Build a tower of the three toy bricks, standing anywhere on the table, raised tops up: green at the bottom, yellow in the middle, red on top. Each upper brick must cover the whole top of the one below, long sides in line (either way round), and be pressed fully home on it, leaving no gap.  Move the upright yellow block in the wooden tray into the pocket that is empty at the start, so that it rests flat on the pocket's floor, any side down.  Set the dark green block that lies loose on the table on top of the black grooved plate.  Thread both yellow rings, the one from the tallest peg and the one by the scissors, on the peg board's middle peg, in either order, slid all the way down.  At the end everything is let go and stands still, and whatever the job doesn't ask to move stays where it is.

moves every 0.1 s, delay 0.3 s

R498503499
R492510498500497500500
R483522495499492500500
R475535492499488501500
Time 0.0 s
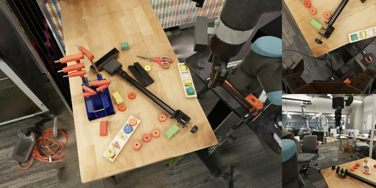C560 R554621338503600502515497599085

R471546490499485501500
R469555489499483501500
R470563488498480501500
R474570487498478501500
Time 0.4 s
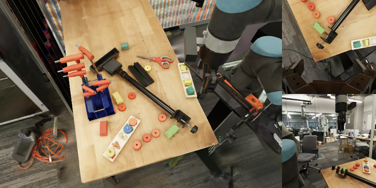C560 R547629336501600502505498600085

R479573487498477501500
R486574488499476501500
R492572490499477502500
R499569491499477502500
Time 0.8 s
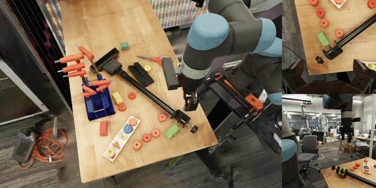C560 R536652332499600499481500598085

R504563492499479501500
R509556493499480501500
R511548495500483501500
R512539496500485501500
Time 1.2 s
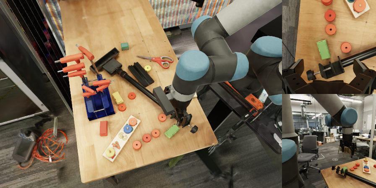C560 R532674328496600498457500590085

R511529497500489500500
R509518499500493500500
R506509499500497500500
R504504500
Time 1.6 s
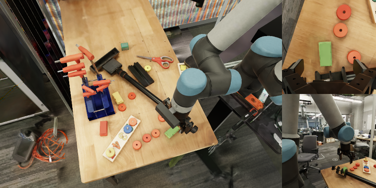C560 R535692326494600496437500577085

R504502500
R504502500
R503502500
R503502500
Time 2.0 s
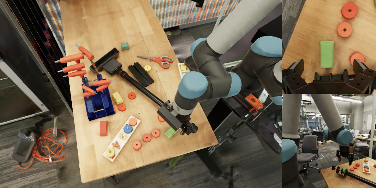C560 R536695326494600496433499575085

R502501500
hold
hold
hold
R501506499500500500462
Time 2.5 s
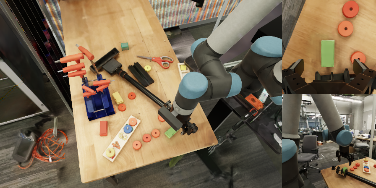C560 R536696326494600496433500574085

R500512499500500500462
R500517499500500500464
R499516499500500500479
R500516499500500500494
R499516499
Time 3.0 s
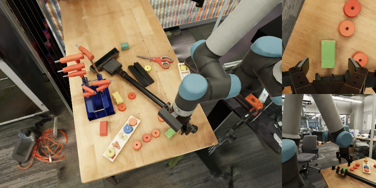C560 R536698326494600496433500574061

R500517499
R499517499
R500514499
R499509500
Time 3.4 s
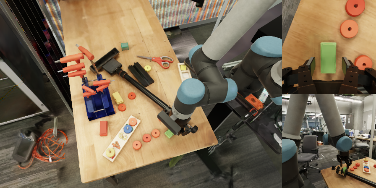C560 R536704326494600496433499574047

R499505500
R499503500
hold
R499500500500500500460
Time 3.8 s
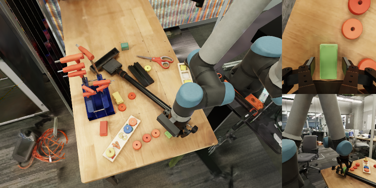C560 R536708325495600496433500574047

R499499500500500500460
R499499500500500500460
R499498500500500500469
R499498500500500500470
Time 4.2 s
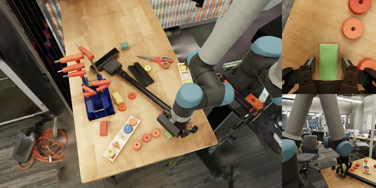C560 R536709325495600496433500574045

R499498500500500500470
R494478496
R488458493
R499442496500508501490
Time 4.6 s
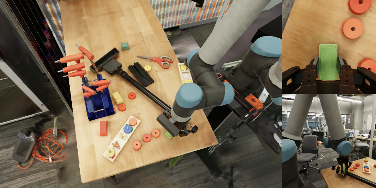C560 R536709325495600496433500574030

R515444502500516500490
R532447509500521500490
R537450512500521500490
R542453516500521501490
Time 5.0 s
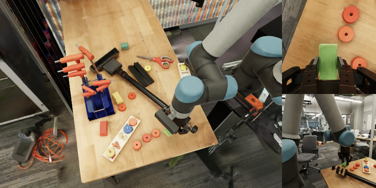C560 R535695324495600496437500578030

R541453518500522500490
R526471513500514500490
R511488507500506500490
R501502502
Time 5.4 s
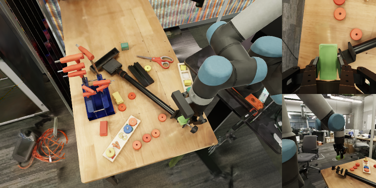C560 R548676328494600497460500591030

hold
hold
hold
R499501502500502500490
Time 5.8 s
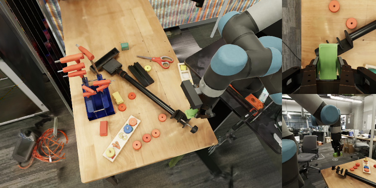C560 R553671331493600498467500595030

R496503505500506500490
R490507509500512499490
R485511514500519499490
R480514519500525499490
R477517524500530500490
R476520529500534499490
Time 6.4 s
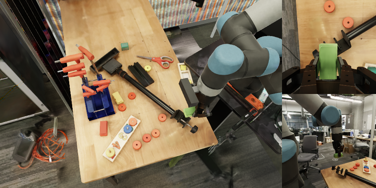C560 R551673333493600498477500597030

R476523533500537499490
R476524537500540499490
R477526539500542500490
R479527542500544500490
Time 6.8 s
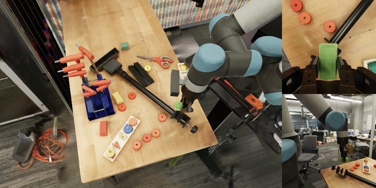C560 R543679342494600500515500599030

R482528543500544499490
R485528543500543499490
R488527542500542500490
R491526541501540500490
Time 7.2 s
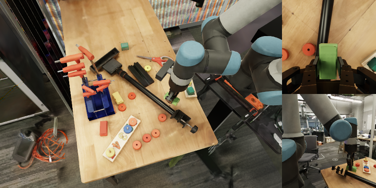C560 R534688356495600503563500578030

R494524539501537500490
R497522534501533500490
R498518530501529500490
R500515524500524500490
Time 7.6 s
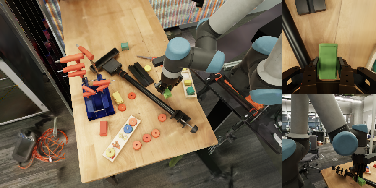C560 R530697371498600505593500536030

R500512519500518500490
R500508511500511500490
R500504505500504500490
hold
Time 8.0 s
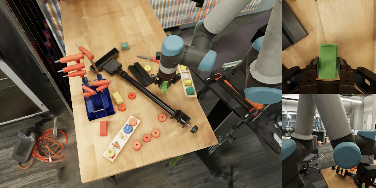C560 R529703380500600507600500505030

hold
hold
hold
R500505500
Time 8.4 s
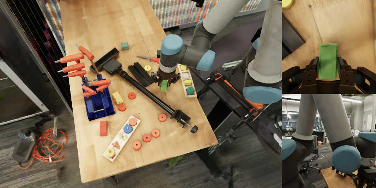C560 R529705383500600506600500496030

R500510500501499500490
R501511500
R501508500
R501505499
R501503499500499500514
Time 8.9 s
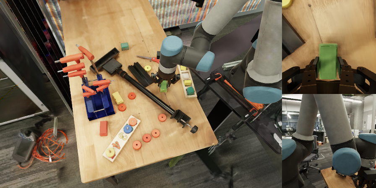C560 R529707383500600507600500496030

R501501499500499500511
R501500499500499500511
R500500499500500500505
R500485498
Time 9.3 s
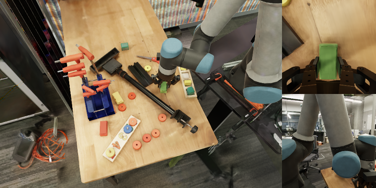C560 R529709383500600507600500497030

R500470497
R499469498500500500491
R499481499500500500491
R499494500500500500492
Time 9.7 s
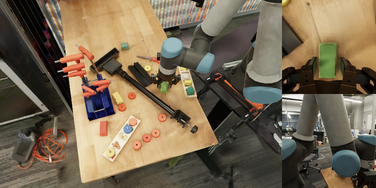C560 R530706383500600507600500497041

R499497500
hold
hold
hold
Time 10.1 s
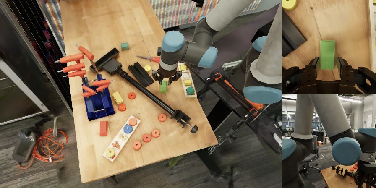C560 R530700383501600507600500497032

R500499500
R503499501500505500500
R507499503500511500500
R512499505500518499500
R516499507500522499500
R520499508500526499500
R523499508500530499500
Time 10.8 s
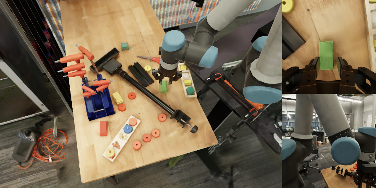C560 R531699383501600507599500489032

R525499507500533499500
R526499507500535498500
R526499507501536498500
R526500506501537498500
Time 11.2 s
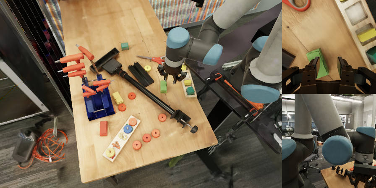C560 R538699386504600506590499457032

R526500504502536498500
R526501503502535498500
R524500503502532498500
R522501502501530498500
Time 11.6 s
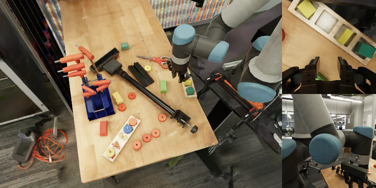C560 R547699388509600504562498422032

R519501501501526498500
R516501500501522498500
R512501500501516499500
R508501500501510499500
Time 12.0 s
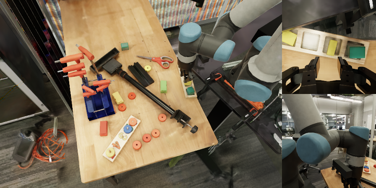C560 R555699389512599502527499404032

R505501500500504499500
R502501500
hold
hold
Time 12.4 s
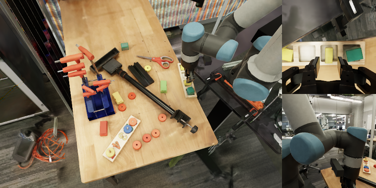C560 R558699389514599501509500400032

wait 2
R501506500
R502511500
R503515500
R503514500
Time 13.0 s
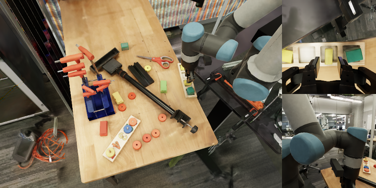C560 R558699389514599501508500400032

R503513500
R502509500
R502506500
R501504500
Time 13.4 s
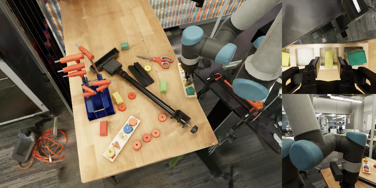C560 R559703389514599501508500400032

R502503499
R501502499
R501500500500499500468
R501500500500499500468
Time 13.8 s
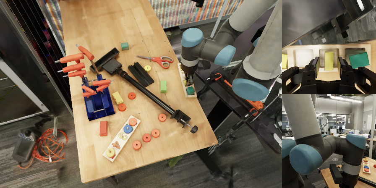C560 R559706389514599501508500400032

R501499500500499500469
R501499500500500500484
R501499500500500500485
R500499500500500500485
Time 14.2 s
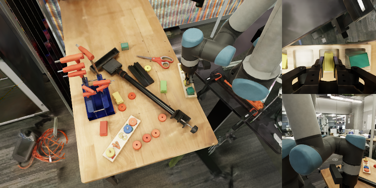C560 R559706389514599501509500400015

R500485499
R500470499
R499473500
R499488501
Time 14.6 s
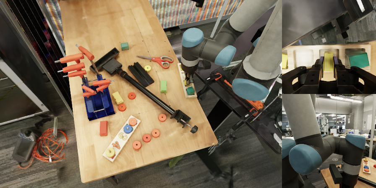C560 R560705389514599501509500400015

hold
hold
hold
hold
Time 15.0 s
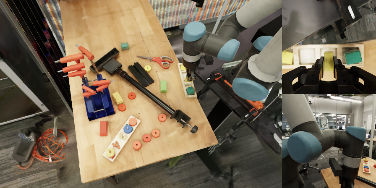C560 R560698389514599501509500400015

R498502513
R496506536500498500490
R497508547
R499505532
R500501511
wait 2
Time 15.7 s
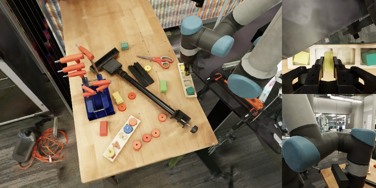C560 R559700399514599501511500401015

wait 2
R500505500
R500509500500499500490
R500513499
R500512499
R501510499
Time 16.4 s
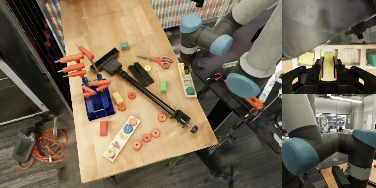C560 R558701401514599501511500401015

R501507499
R502505499
R501503499500500500514
R502501499500500500511
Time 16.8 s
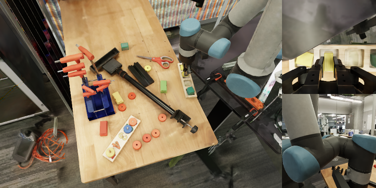C560 R558705401514599501511500401015

R501500499500500500511
hold
R499486499500500500526
R497471499500500500526
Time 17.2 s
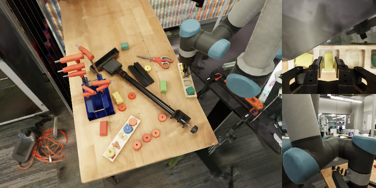C560 R558705401514599502512500401025

R496474499500500500525
R498489500500500500513
R499500500
hold
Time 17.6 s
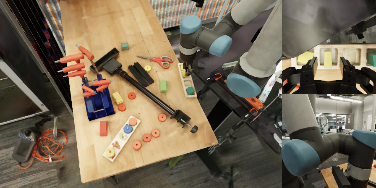C560 R558700401514599501511500401046

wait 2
R489499504500497501500
R463499515499490503500
R428501526498480506500
R402506532497473508500
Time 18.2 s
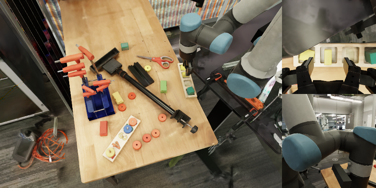C560 R558698401514599501511500401052

R393512529497470509500
R404515521497473508500
R433513511498481505500
R469507504499491502500
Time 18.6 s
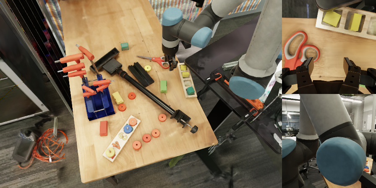C560 R532699410506600501536499407052

R492503500
hold
hold
hold
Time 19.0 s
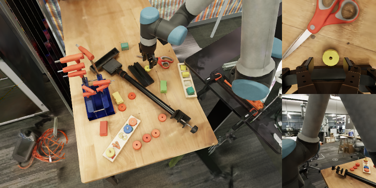C560 R510703414500600500554500416052

R500506498
R500512496
R500513496
R500514497
R501515498
R501512498
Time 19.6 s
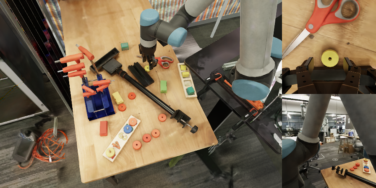C560 R510705414500600500555500416052

R501508499
R501504499
R501504499
hold
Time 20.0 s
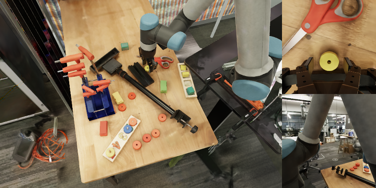C560 R510709413500600500555500416052

R500501499500501500460
R500500499500501500460
R501500499500500500460
R501500500500500500464
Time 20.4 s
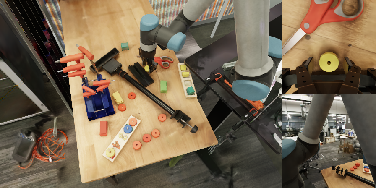C560 R510710413500600500555500416052

R501499500500500500467
R501499500500500500467
R501478500500500500467
R500457500
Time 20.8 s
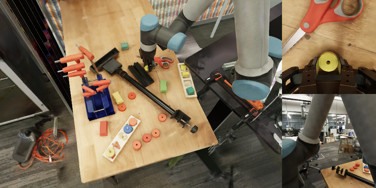C560 R510710413500600500555500416033

R503441492500493500490
R507442483500485500490
R511446470500479500490
R514449463500478501490
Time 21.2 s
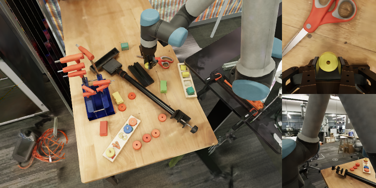C560 R510701413501600500555500417033

R514452458500481501490
R514452458500484500490
R508469473500491500490
R503486489501496500490
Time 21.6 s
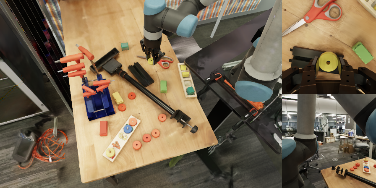C560 R514682402500600500573499432033

hold
hold
hold
hold
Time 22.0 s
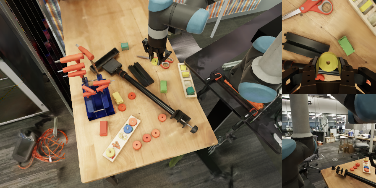C560 R517673393501600500580499440033

hold
R493500495
R476503481500499500490
R453510457500498500490
R435519429500497500490
R429529403500496500490
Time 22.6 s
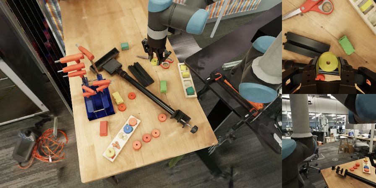C560 R516673392500600500580500440033

R433538381500496500490
R446546370500496500490
R464548372500497500490
R481544391500497500490
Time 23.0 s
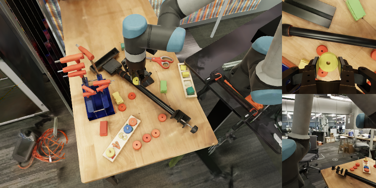C560 R497678371500600500582500443033

R493530427
R498515466
R500504492
hold
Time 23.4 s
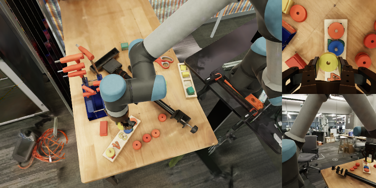C560 R482695323500600500585500447033

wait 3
R500502500
R500503500
R500504500
R500503500
R501503500
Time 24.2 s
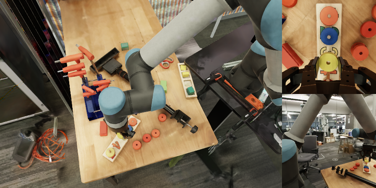C560 R481698318500600500585500448033

R501503500
R501503500
R501504500
R501503500
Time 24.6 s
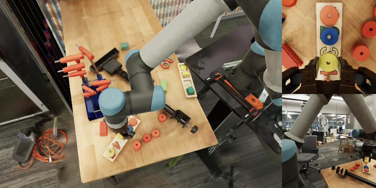C560 R481699318500600500585500448033

R501504500
R501503500
R501504500
R501503500
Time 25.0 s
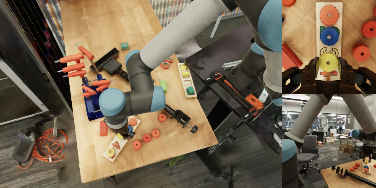C560 R481699318500600500585500448033

R501503500
hold
hold
hold
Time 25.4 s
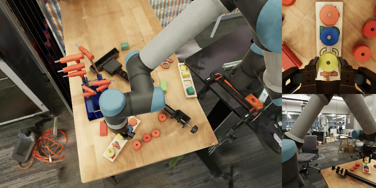C560 R481700318500600500585500448033

hold
R501506500
R500512500
R500516500
R500513500
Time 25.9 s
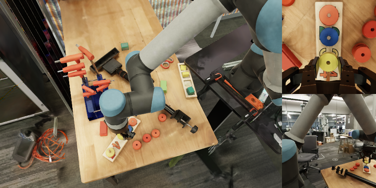C560 R481701318500600500585500448033

R500509500
R500506500
R500503500500500500514
R500500500500500500513
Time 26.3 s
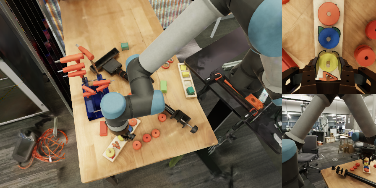C560 R481705318500600500585500448033

R500499500500500500513
R500499500500500500509
R500478500500500500507
R500457500500500500507
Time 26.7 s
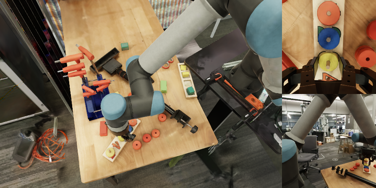C560 R482706318500600500585500448042

R499462500500500501505
R499482500
R499498500
R499498500
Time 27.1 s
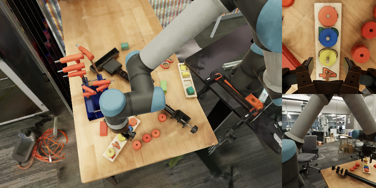C560 R482698318501600501585500448053

R499498500
R499498500
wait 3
R489495485495498502500
R469486457487493507500
R461482445483491509500
R475489463489494507500
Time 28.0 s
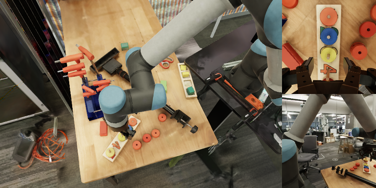C560 R481696317500600500585500448052

R493498488497498502500
R501503499
R500502499
R500503499
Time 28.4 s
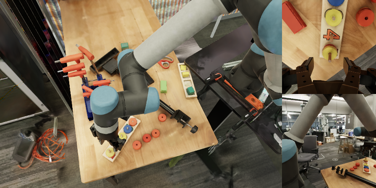C560 R471691303492598485589500454052

R500503499
R501502499
hold
hold
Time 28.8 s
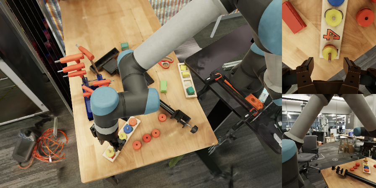C560 R471691303492599485589501454052

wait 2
R501506500496500502500
R502512500492500504500
R502513500492500504500
R500513500496500502500
R498514499
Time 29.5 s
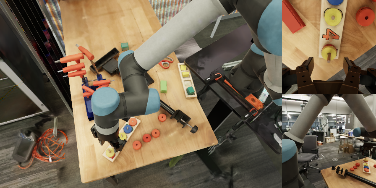C560 R471691303491598484589500455052

R498517499
R498517498
R498516498
R498514497
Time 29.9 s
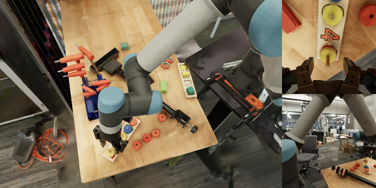C560 R472697302488597477589501455052

R498509498
R499506499
R499503500
hold
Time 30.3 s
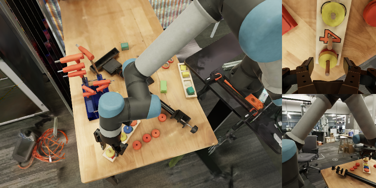C560 R471702301488597477589500455052

R499500501500501500460
R500499501500501500460
R500499501500501500460
R500499501500500500464
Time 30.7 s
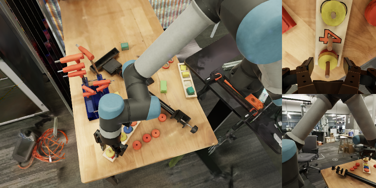C560 R471704301488597477589500455052

R500498501500500500467
R500498500500500500467
R500496500500500500467
R500495500
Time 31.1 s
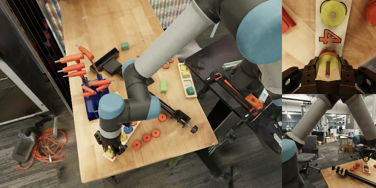C560 R471704301488597477589500454033

R499488501
R499483500
R499468500
R499457500
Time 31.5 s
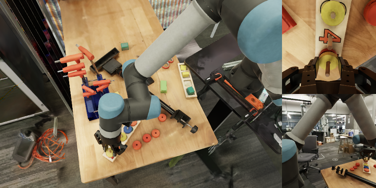C560 R471703301488597477589500454033

R505446509500495500490
R510444517500490500490
R509462515500491500490
R503483506500496501490
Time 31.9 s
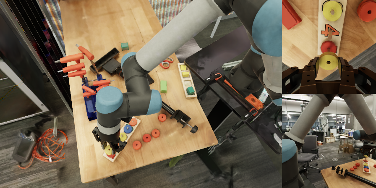C560 R471692301489597477589500455033

hold
hold
hold
hold
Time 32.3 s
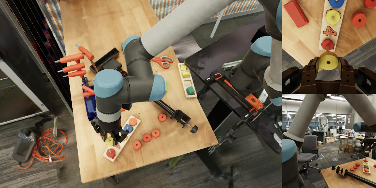C560 R474680305490597477593500462033

R507519514500497500490
R523552539500492500490
R531564549500490500490
R522542532499493500490
R507513510
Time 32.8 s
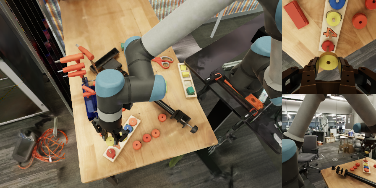C560 R474681306490597477593501463033

hold
hold
hold
hold
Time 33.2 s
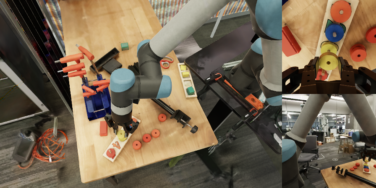C560 R482697318492597475596501472033

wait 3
R500501500
R500502500
R500503500
R500503500
R500503500
R501502501
R501502501
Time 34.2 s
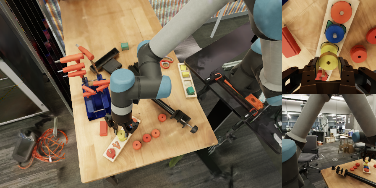C560 R482698318492596475596500472033

R500502500
R499502499
R500502499
R500501500
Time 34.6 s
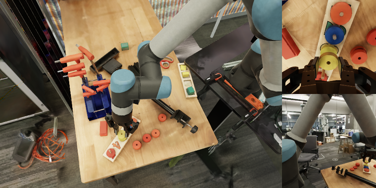C560 R482699318492597475596500472033

R500502499
R500502499
R500503499
hold
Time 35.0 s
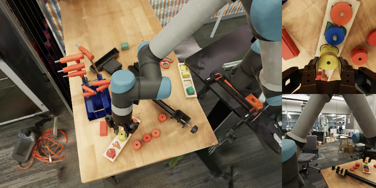C560 R482699318492597475596500472033

hold
hold
hold
R500505499
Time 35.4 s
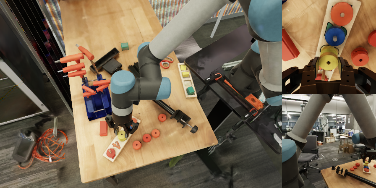C560 R482700318492597475596500472033

R500510499
R500510499
R500506499
R501502500500500499514
R501501500500500500513
R500500499500500500513
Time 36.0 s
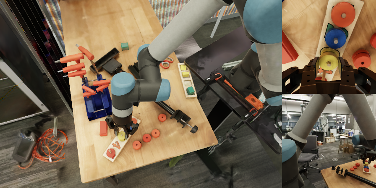C560 R482703318492596475596501472033

R499499499500500500508
R500485503
R503471507
R508454515502507499500
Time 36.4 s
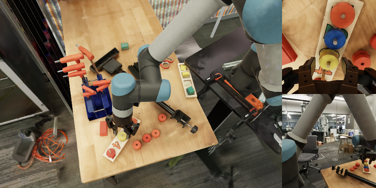C560 R482703318492596475596500472046

R513448520504514497500
R520446528505520495500
R523449533505520494500
R525452538505520495500
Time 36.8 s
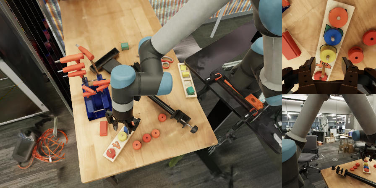C560 R483695320493597475596499470046

R525452539506520495500
R525452539506520495500
R524452539505521495500
R515469526503513497500
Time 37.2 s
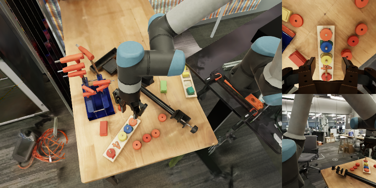C560 R492675333495599484583495445046

R506485512501506499500
hold
hold
R499499501
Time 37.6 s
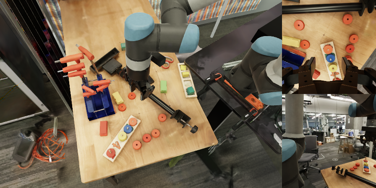C560 R499661344498600490570495429046

R499499501
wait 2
R491503513501502500500
R470513546503509498500
R446530595505517496500
R434547643507524494500
R457536605505517496500
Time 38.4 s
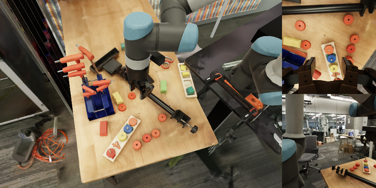C560 R497662347498600491569495427046

R467544622505518495500
R481554641505521494500
R485549626504518495500
R502547613503517495500
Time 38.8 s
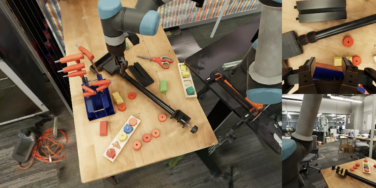C560 R479674385502600498550497414046

R510544600503514495500
R513545602503515495500
R509522546501506498500
R503507511
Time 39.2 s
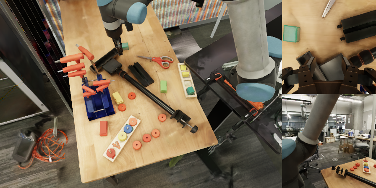C560 R474691431509600502528499404046

hold
hold
hold
R500507501
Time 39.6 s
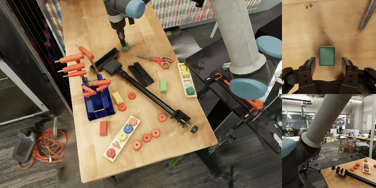C560 R477699449512599502520500402046

R501513503
R502514503
R502514502
R502515500
R503518500
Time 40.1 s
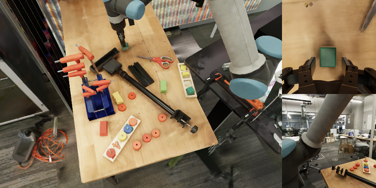C560 R477702450512599503520500402046

R503513500
R502508500
R502505500
R501504499
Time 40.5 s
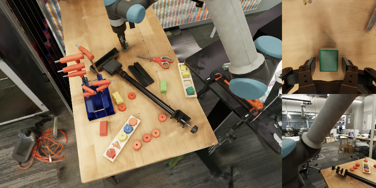C560 R477707451511599503520500402046

R501503499
R501501499500499499460
R501501499500499499460
R501501499500500499460
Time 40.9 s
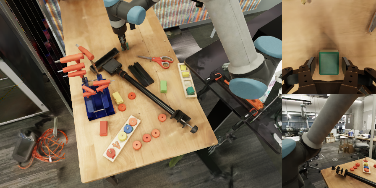C560 R477708451511599503520500402046

R500500499500500500469
R500499498500500500469
R500499498500500500469
R497478498
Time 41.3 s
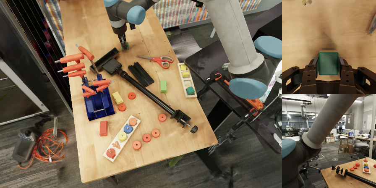C560 R478708451512599503520500402031

R494456497
R499441489500492500490
R506441480500484500490
R507462483500486500490
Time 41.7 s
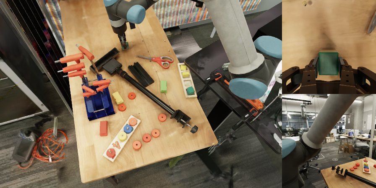C560 R477704451512599503520500402031

R502482491500494500490
R500498498
R500499498
R500499498
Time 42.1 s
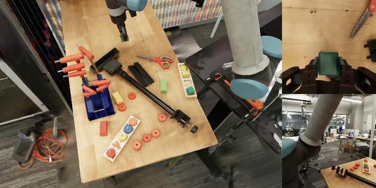C560 R479687446512599504533500406031

R499499498
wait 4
R503503490500498501490
R511511464500491501490
R525522431500482500490
R539529408500476500490
R549529404500474500490
R550524417500477500490
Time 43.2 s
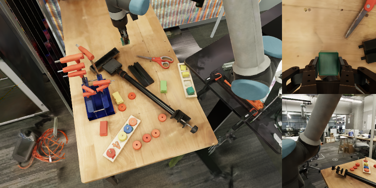C560 R480689442511599504536500407031

R538515444500484500490
R519507475500493500490
R504501495
hold
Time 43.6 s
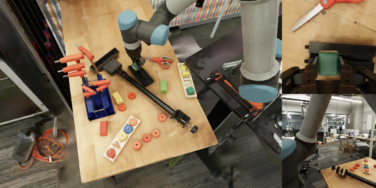C560 R496699409510599507562500422031

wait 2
R500506501
R499512501501502500490
R500512501
R500508500
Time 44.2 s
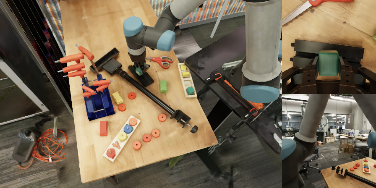C560 R501700403509599508567500426031

R501505500
R501504500500500500514
R501502500500500500512
R501501500500500500512
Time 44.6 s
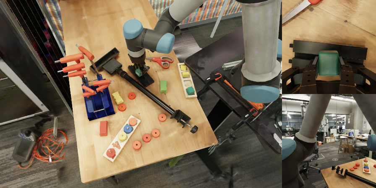C560 R500703403509599509566500425031

R501501500500500500506
R499486499500500500535
R497471498500500500536
R491453489495503506535
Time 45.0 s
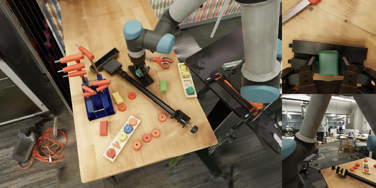C560 R501704403509599509566500425044

R487448482491506512523
R489464485493505510511
R495484494497502504500
hold
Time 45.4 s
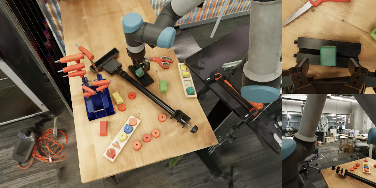C560 R499693401506600505564500424074

hold
hold
hold
R494504495499501502500
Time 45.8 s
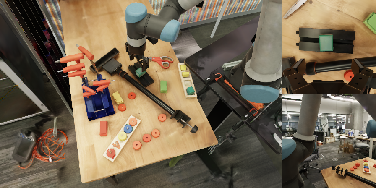C560 R497687398500600501562501422079

R480514480497504507500
R463526459494507513500
R454534440490509517500
R456535432487508517500
R467530436487506514500
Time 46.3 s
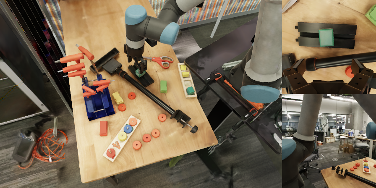C560 R492689394494600499560502420079

R481520454491504509500
R493510477495502504500
R500504493
R502502498
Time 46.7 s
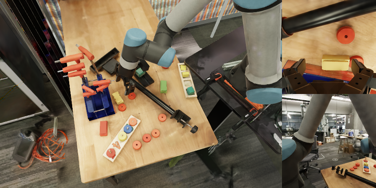C560 R479699374476596487552502415079

R502503499
R501502499
R501502499
hold
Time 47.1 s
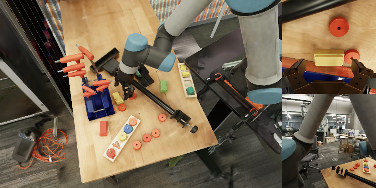C560 R477701369472594484550500414079

hold
R499506498
R497512498
R496516497500499500500
R495516498
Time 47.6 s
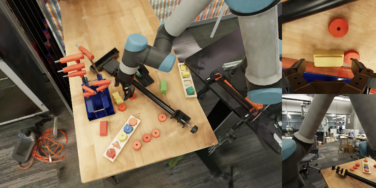C560 R477701369472595483550500414079

R495514497
R495510498
R496505499
R498502500
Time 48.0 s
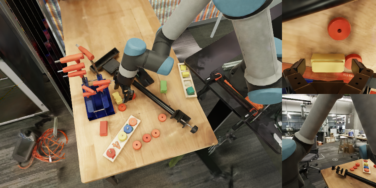C560 R476707368472595483551500414079

hold
R499499500501500501460
R499499500501500500460
R499499500500500500460
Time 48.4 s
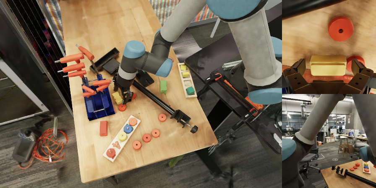C560 R475709367472595483551500414079

R499499500500500500460
R500498500500500500460
R500497500500500500460
R507477504500500500460
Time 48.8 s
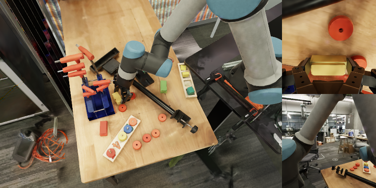C560 R475709367472595484551500414061

R512458508
R520443510500507501490
R523443509500515501490
R532446510500521500490
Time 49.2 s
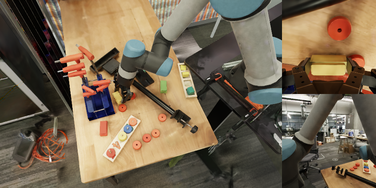C560 R476705368473595483551500414061

R538449512500522500490
R543452514500522500490
R543452514501522501490
R527469510501514500490
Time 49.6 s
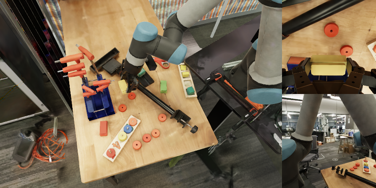C560 R486686371470595488535500406061

R512486505501506500490
R500499502
R500499502
R500499502
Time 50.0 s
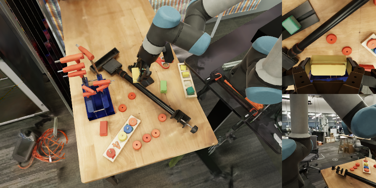C560 R498672374468595496514500401061

R500499502
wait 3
R503504502
R510518507500502500490
R522537514500504500490
R535551518499507500490
R547556519499508500490
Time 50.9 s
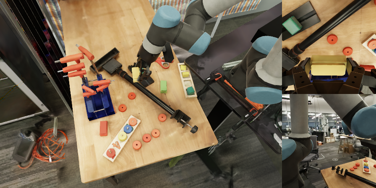C560 R499672375468595496514501401061

R554553515499508499490
R557545510500507499490
R553533504500507499490
R544522501500506500490
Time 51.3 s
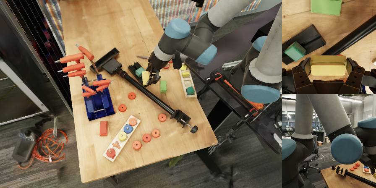C560 R512689382467595499505500400061

R528512499500504500490
R513506499
R503502499
hold
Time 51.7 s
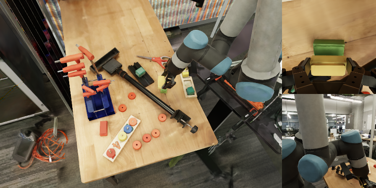C560 R530700384468595502497501400061

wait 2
R501503499
R501504499
R502505499
R501504500
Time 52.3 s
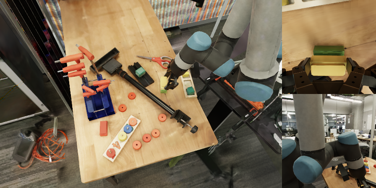C560 R531701384468595502496501400061

R501503500
hold
R500501499
R500502499
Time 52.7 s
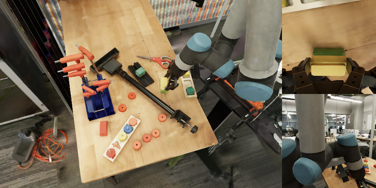C560 R532703384468595502496501400061

R500502499
hold
R500501499
hold
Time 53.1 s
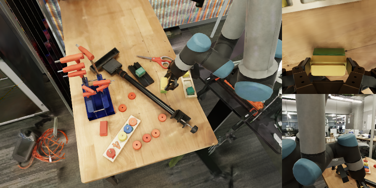C560 R532703384468595502496501400061

R500502499
hold
R501502500
R501502500
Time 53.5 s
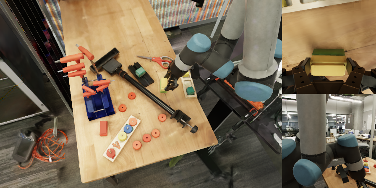C560 R532704384468595502496501400061

hold
hold
R500501499
R500502499
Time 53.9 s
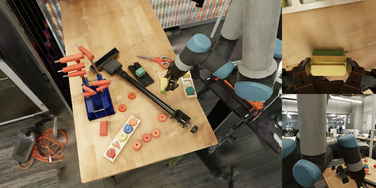C560 R532704384468595502496501400061

R500502499
hold
R500500500
hold
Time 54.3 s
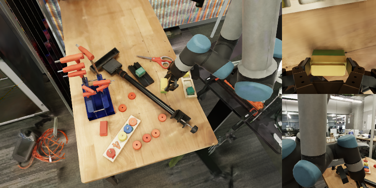C560 R532704384468595502496501400061

hold
hold
hold
R500500500500500500514
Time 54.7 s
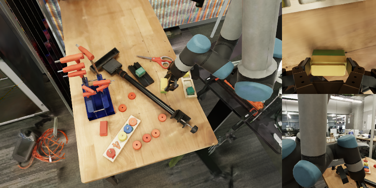C560 R532704384468595502496501400061

R500500500500500500513
R500499500500500500513
R500499500500500500508
R504485500
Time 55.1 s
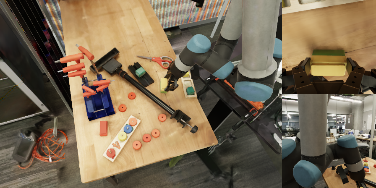C560 R532705384468595502496501400063

R509472500
R505455490502492500473
R499449481503485498473
R491446468504479498475
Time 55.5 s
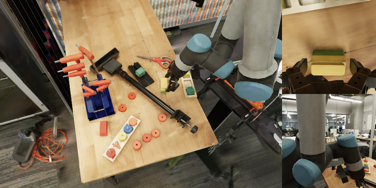C560 R532704383468595501496500400074

R489449462503479497490
R486452458503479498500
R485451458503479497500
R484451459504479497500
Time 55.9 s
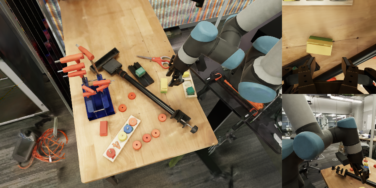C560 R533685376471596499514503401047

R483451459504479497500
R489469475503487499500
R495486489501494500500
hold
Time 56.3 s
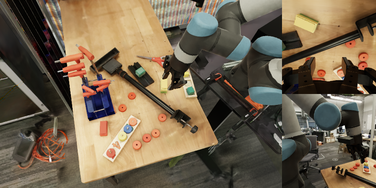C560 R528668360476597495540506408047

hold
hold
hold
hold
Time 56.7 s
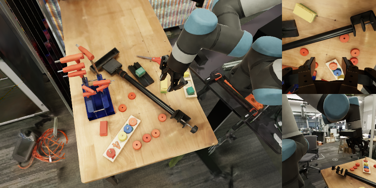C560 R526662356477597495547507412047

R496498500500499500500
R486498499502494499500
R470499496503487498500
R454502492505480497500
R442506488505475496500
R432514483506470495500
R426524478506467494500
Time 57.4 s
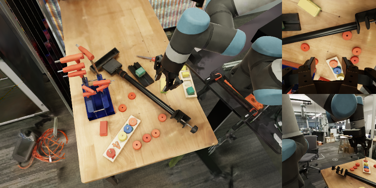C560 R521662355478597495553508416047

R424535473506465493500
R426545468506464493500
R431553465505465494500
R439558463504467494500
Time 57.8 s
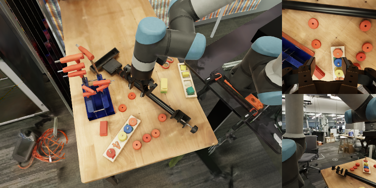C560 R498666350485599496579509440047

R450559465504470494500
R462555469503474495500
R474545475502481496500
R485530484501488498500
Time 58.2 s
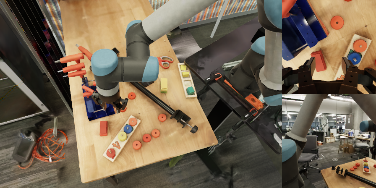C560 R472683338494600497598505480047

R494514492501495499500
R500505497
R501502498
R501502498
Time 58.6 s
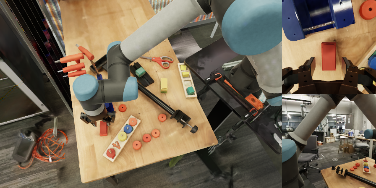C560 R460699329499600500600501507047

R501502498
hold
hold
hold
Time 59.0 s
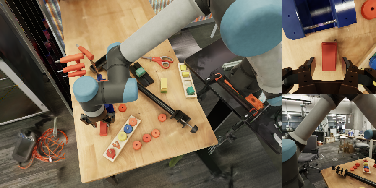C560 R460700328500600500600500507047

hold
R500506500
R500512500
R500517500
R501517500
R502517500
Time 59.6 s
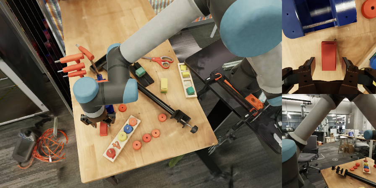C560 R460701328500600500600500507047

R502513500
R502509500
R501506500
R501504500
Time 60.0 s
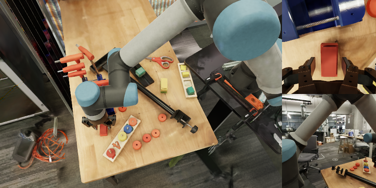C560 R460706328499600500600501507047

R501502500
R501500500500500500460
R501500500500500500460
R501499500500500500460
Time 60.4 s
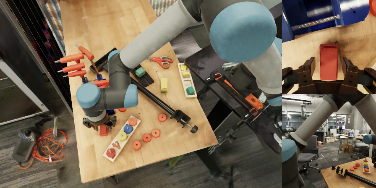C560 R460709328500600500600500507047

R500498500500500500470
R500498500500500500471
R500498500500500500471
R500476500500500500471
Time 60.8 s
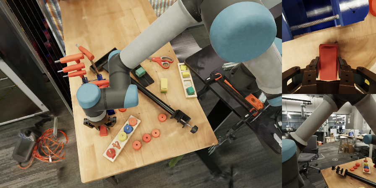C560 R460709328500600500600500507029

R500456500
R507441506500503500490
R515442512500506500490
R526446521500507500490
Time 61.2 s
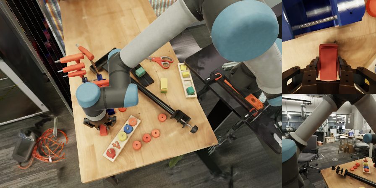C560 R461705328500600500600500507029

R530449526500506500490
R534452530500504500490
R534452530500504500490
R522470520
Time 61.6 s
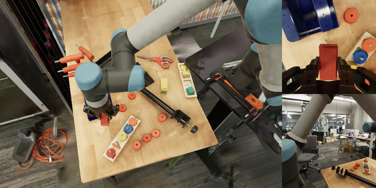C560 R465687331500600500600500502029

R509487509
R499500502
R499500502
R499500502
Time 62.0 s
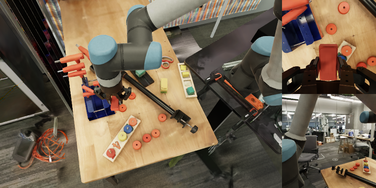C560 R477671341500600500600500497029

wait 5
R503503505
R511510519
R523519538
R537527555
R550532563
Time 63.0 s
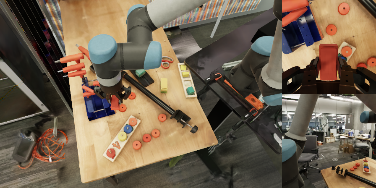C560 R477671342500600500600500497029

R563534565
R571534560
R576532552
R574528541500501501490
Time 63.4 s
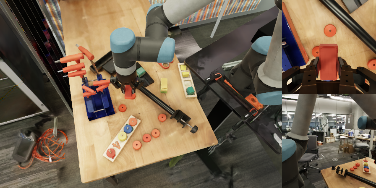C560 R491682361501600500600499497029

R568522529
R554516518
R534509509
R515503504
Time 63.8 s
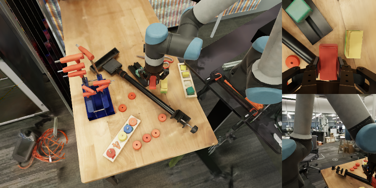C560 R518693380500600500600500497029

R503500501
hold
hold
hold
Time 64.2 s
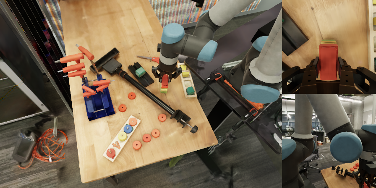C560 R530697383500600500600500496029

R500501499
R500503500501501500490
R500505500
R501504499
R501503499
R501502499
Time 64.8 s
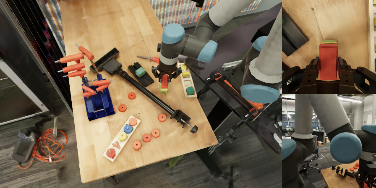C560 R529697384500600501600500496029

R500502499
R501502499
R501502499
R501502499
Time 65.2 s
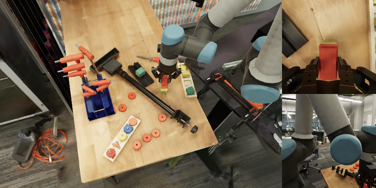C560 R529698384500600501600500495029

R500502499
R500502499
R500502499
R501502499
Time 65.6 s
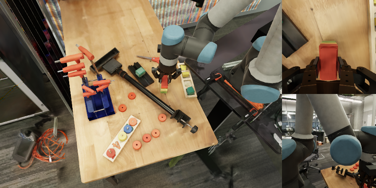C560 R530698384500600501600500495029

R500500500
hold
hold
hold
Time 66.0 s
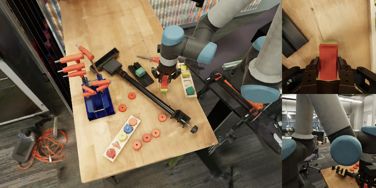C560 R529699384500600501600500495030

hold
R501500499
R501498499501499500490
R501498499
R501499499
R501500498
hold
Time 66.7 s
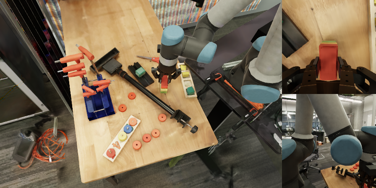C560 R529698384500600501600500495030

hold
hold
hold
R500500500
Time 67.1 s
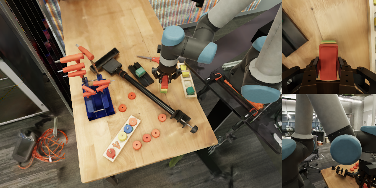C560 R530698383500600502600500496029

hold
R500501501
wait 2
R500501500
R500502501
R500502501
hold
R500501500
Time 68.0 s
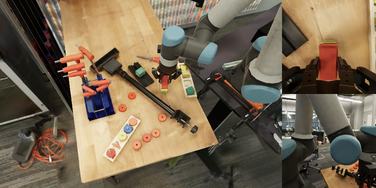C560 R530698383500600502600500496029

R500502500
R500502500
R501502500
hold
R500502500
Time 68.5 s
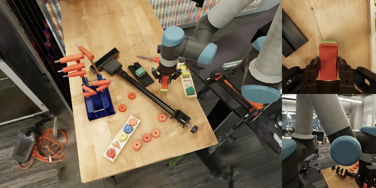C560 R530699384500600502600500496029

R500502500
R500502500
hold
R500502500
hold
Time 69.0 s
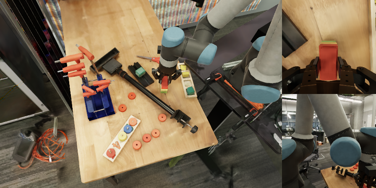C560 R530700383500600502600500496029

R500502500
R500500500
R500500500
R500498500
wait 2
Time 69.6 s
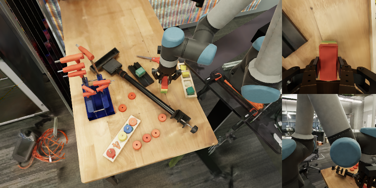C560 R530700384500600502600500496030

hold
R499499500500500500514
R499499500500500500512
R499499500500500500512
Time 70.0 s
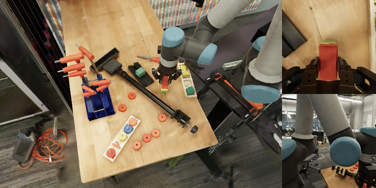C560 R530700383500600502600500496030

R500498500500500501506
R500479500
R500460499
R499445499
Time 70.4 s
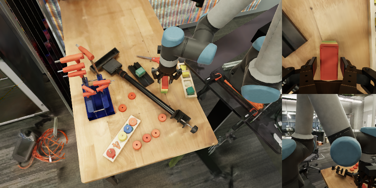C560 R530699384500600502600500496042

R500445499
R500464499
R500485499
hold
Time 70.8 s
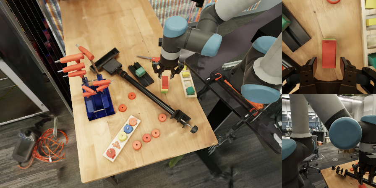C560 R530688383500600502600500496041

hold
hold
hold
hold
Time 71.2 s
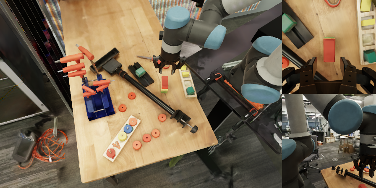C560 R530679383499600502600501496041

hold
hold
hold
hold
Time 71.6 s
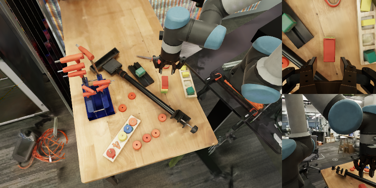C560 R530679383499600502600501496041

hold
hold
hold
hold
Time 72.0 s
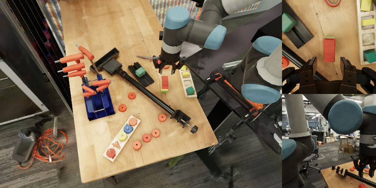C560 R530679383499600502600501496041

hold
hold
hold
hold
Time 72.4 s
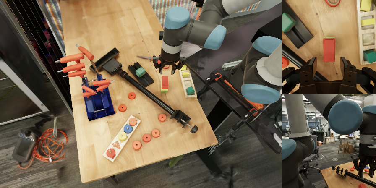C560 R530679383499600502600501496041

done
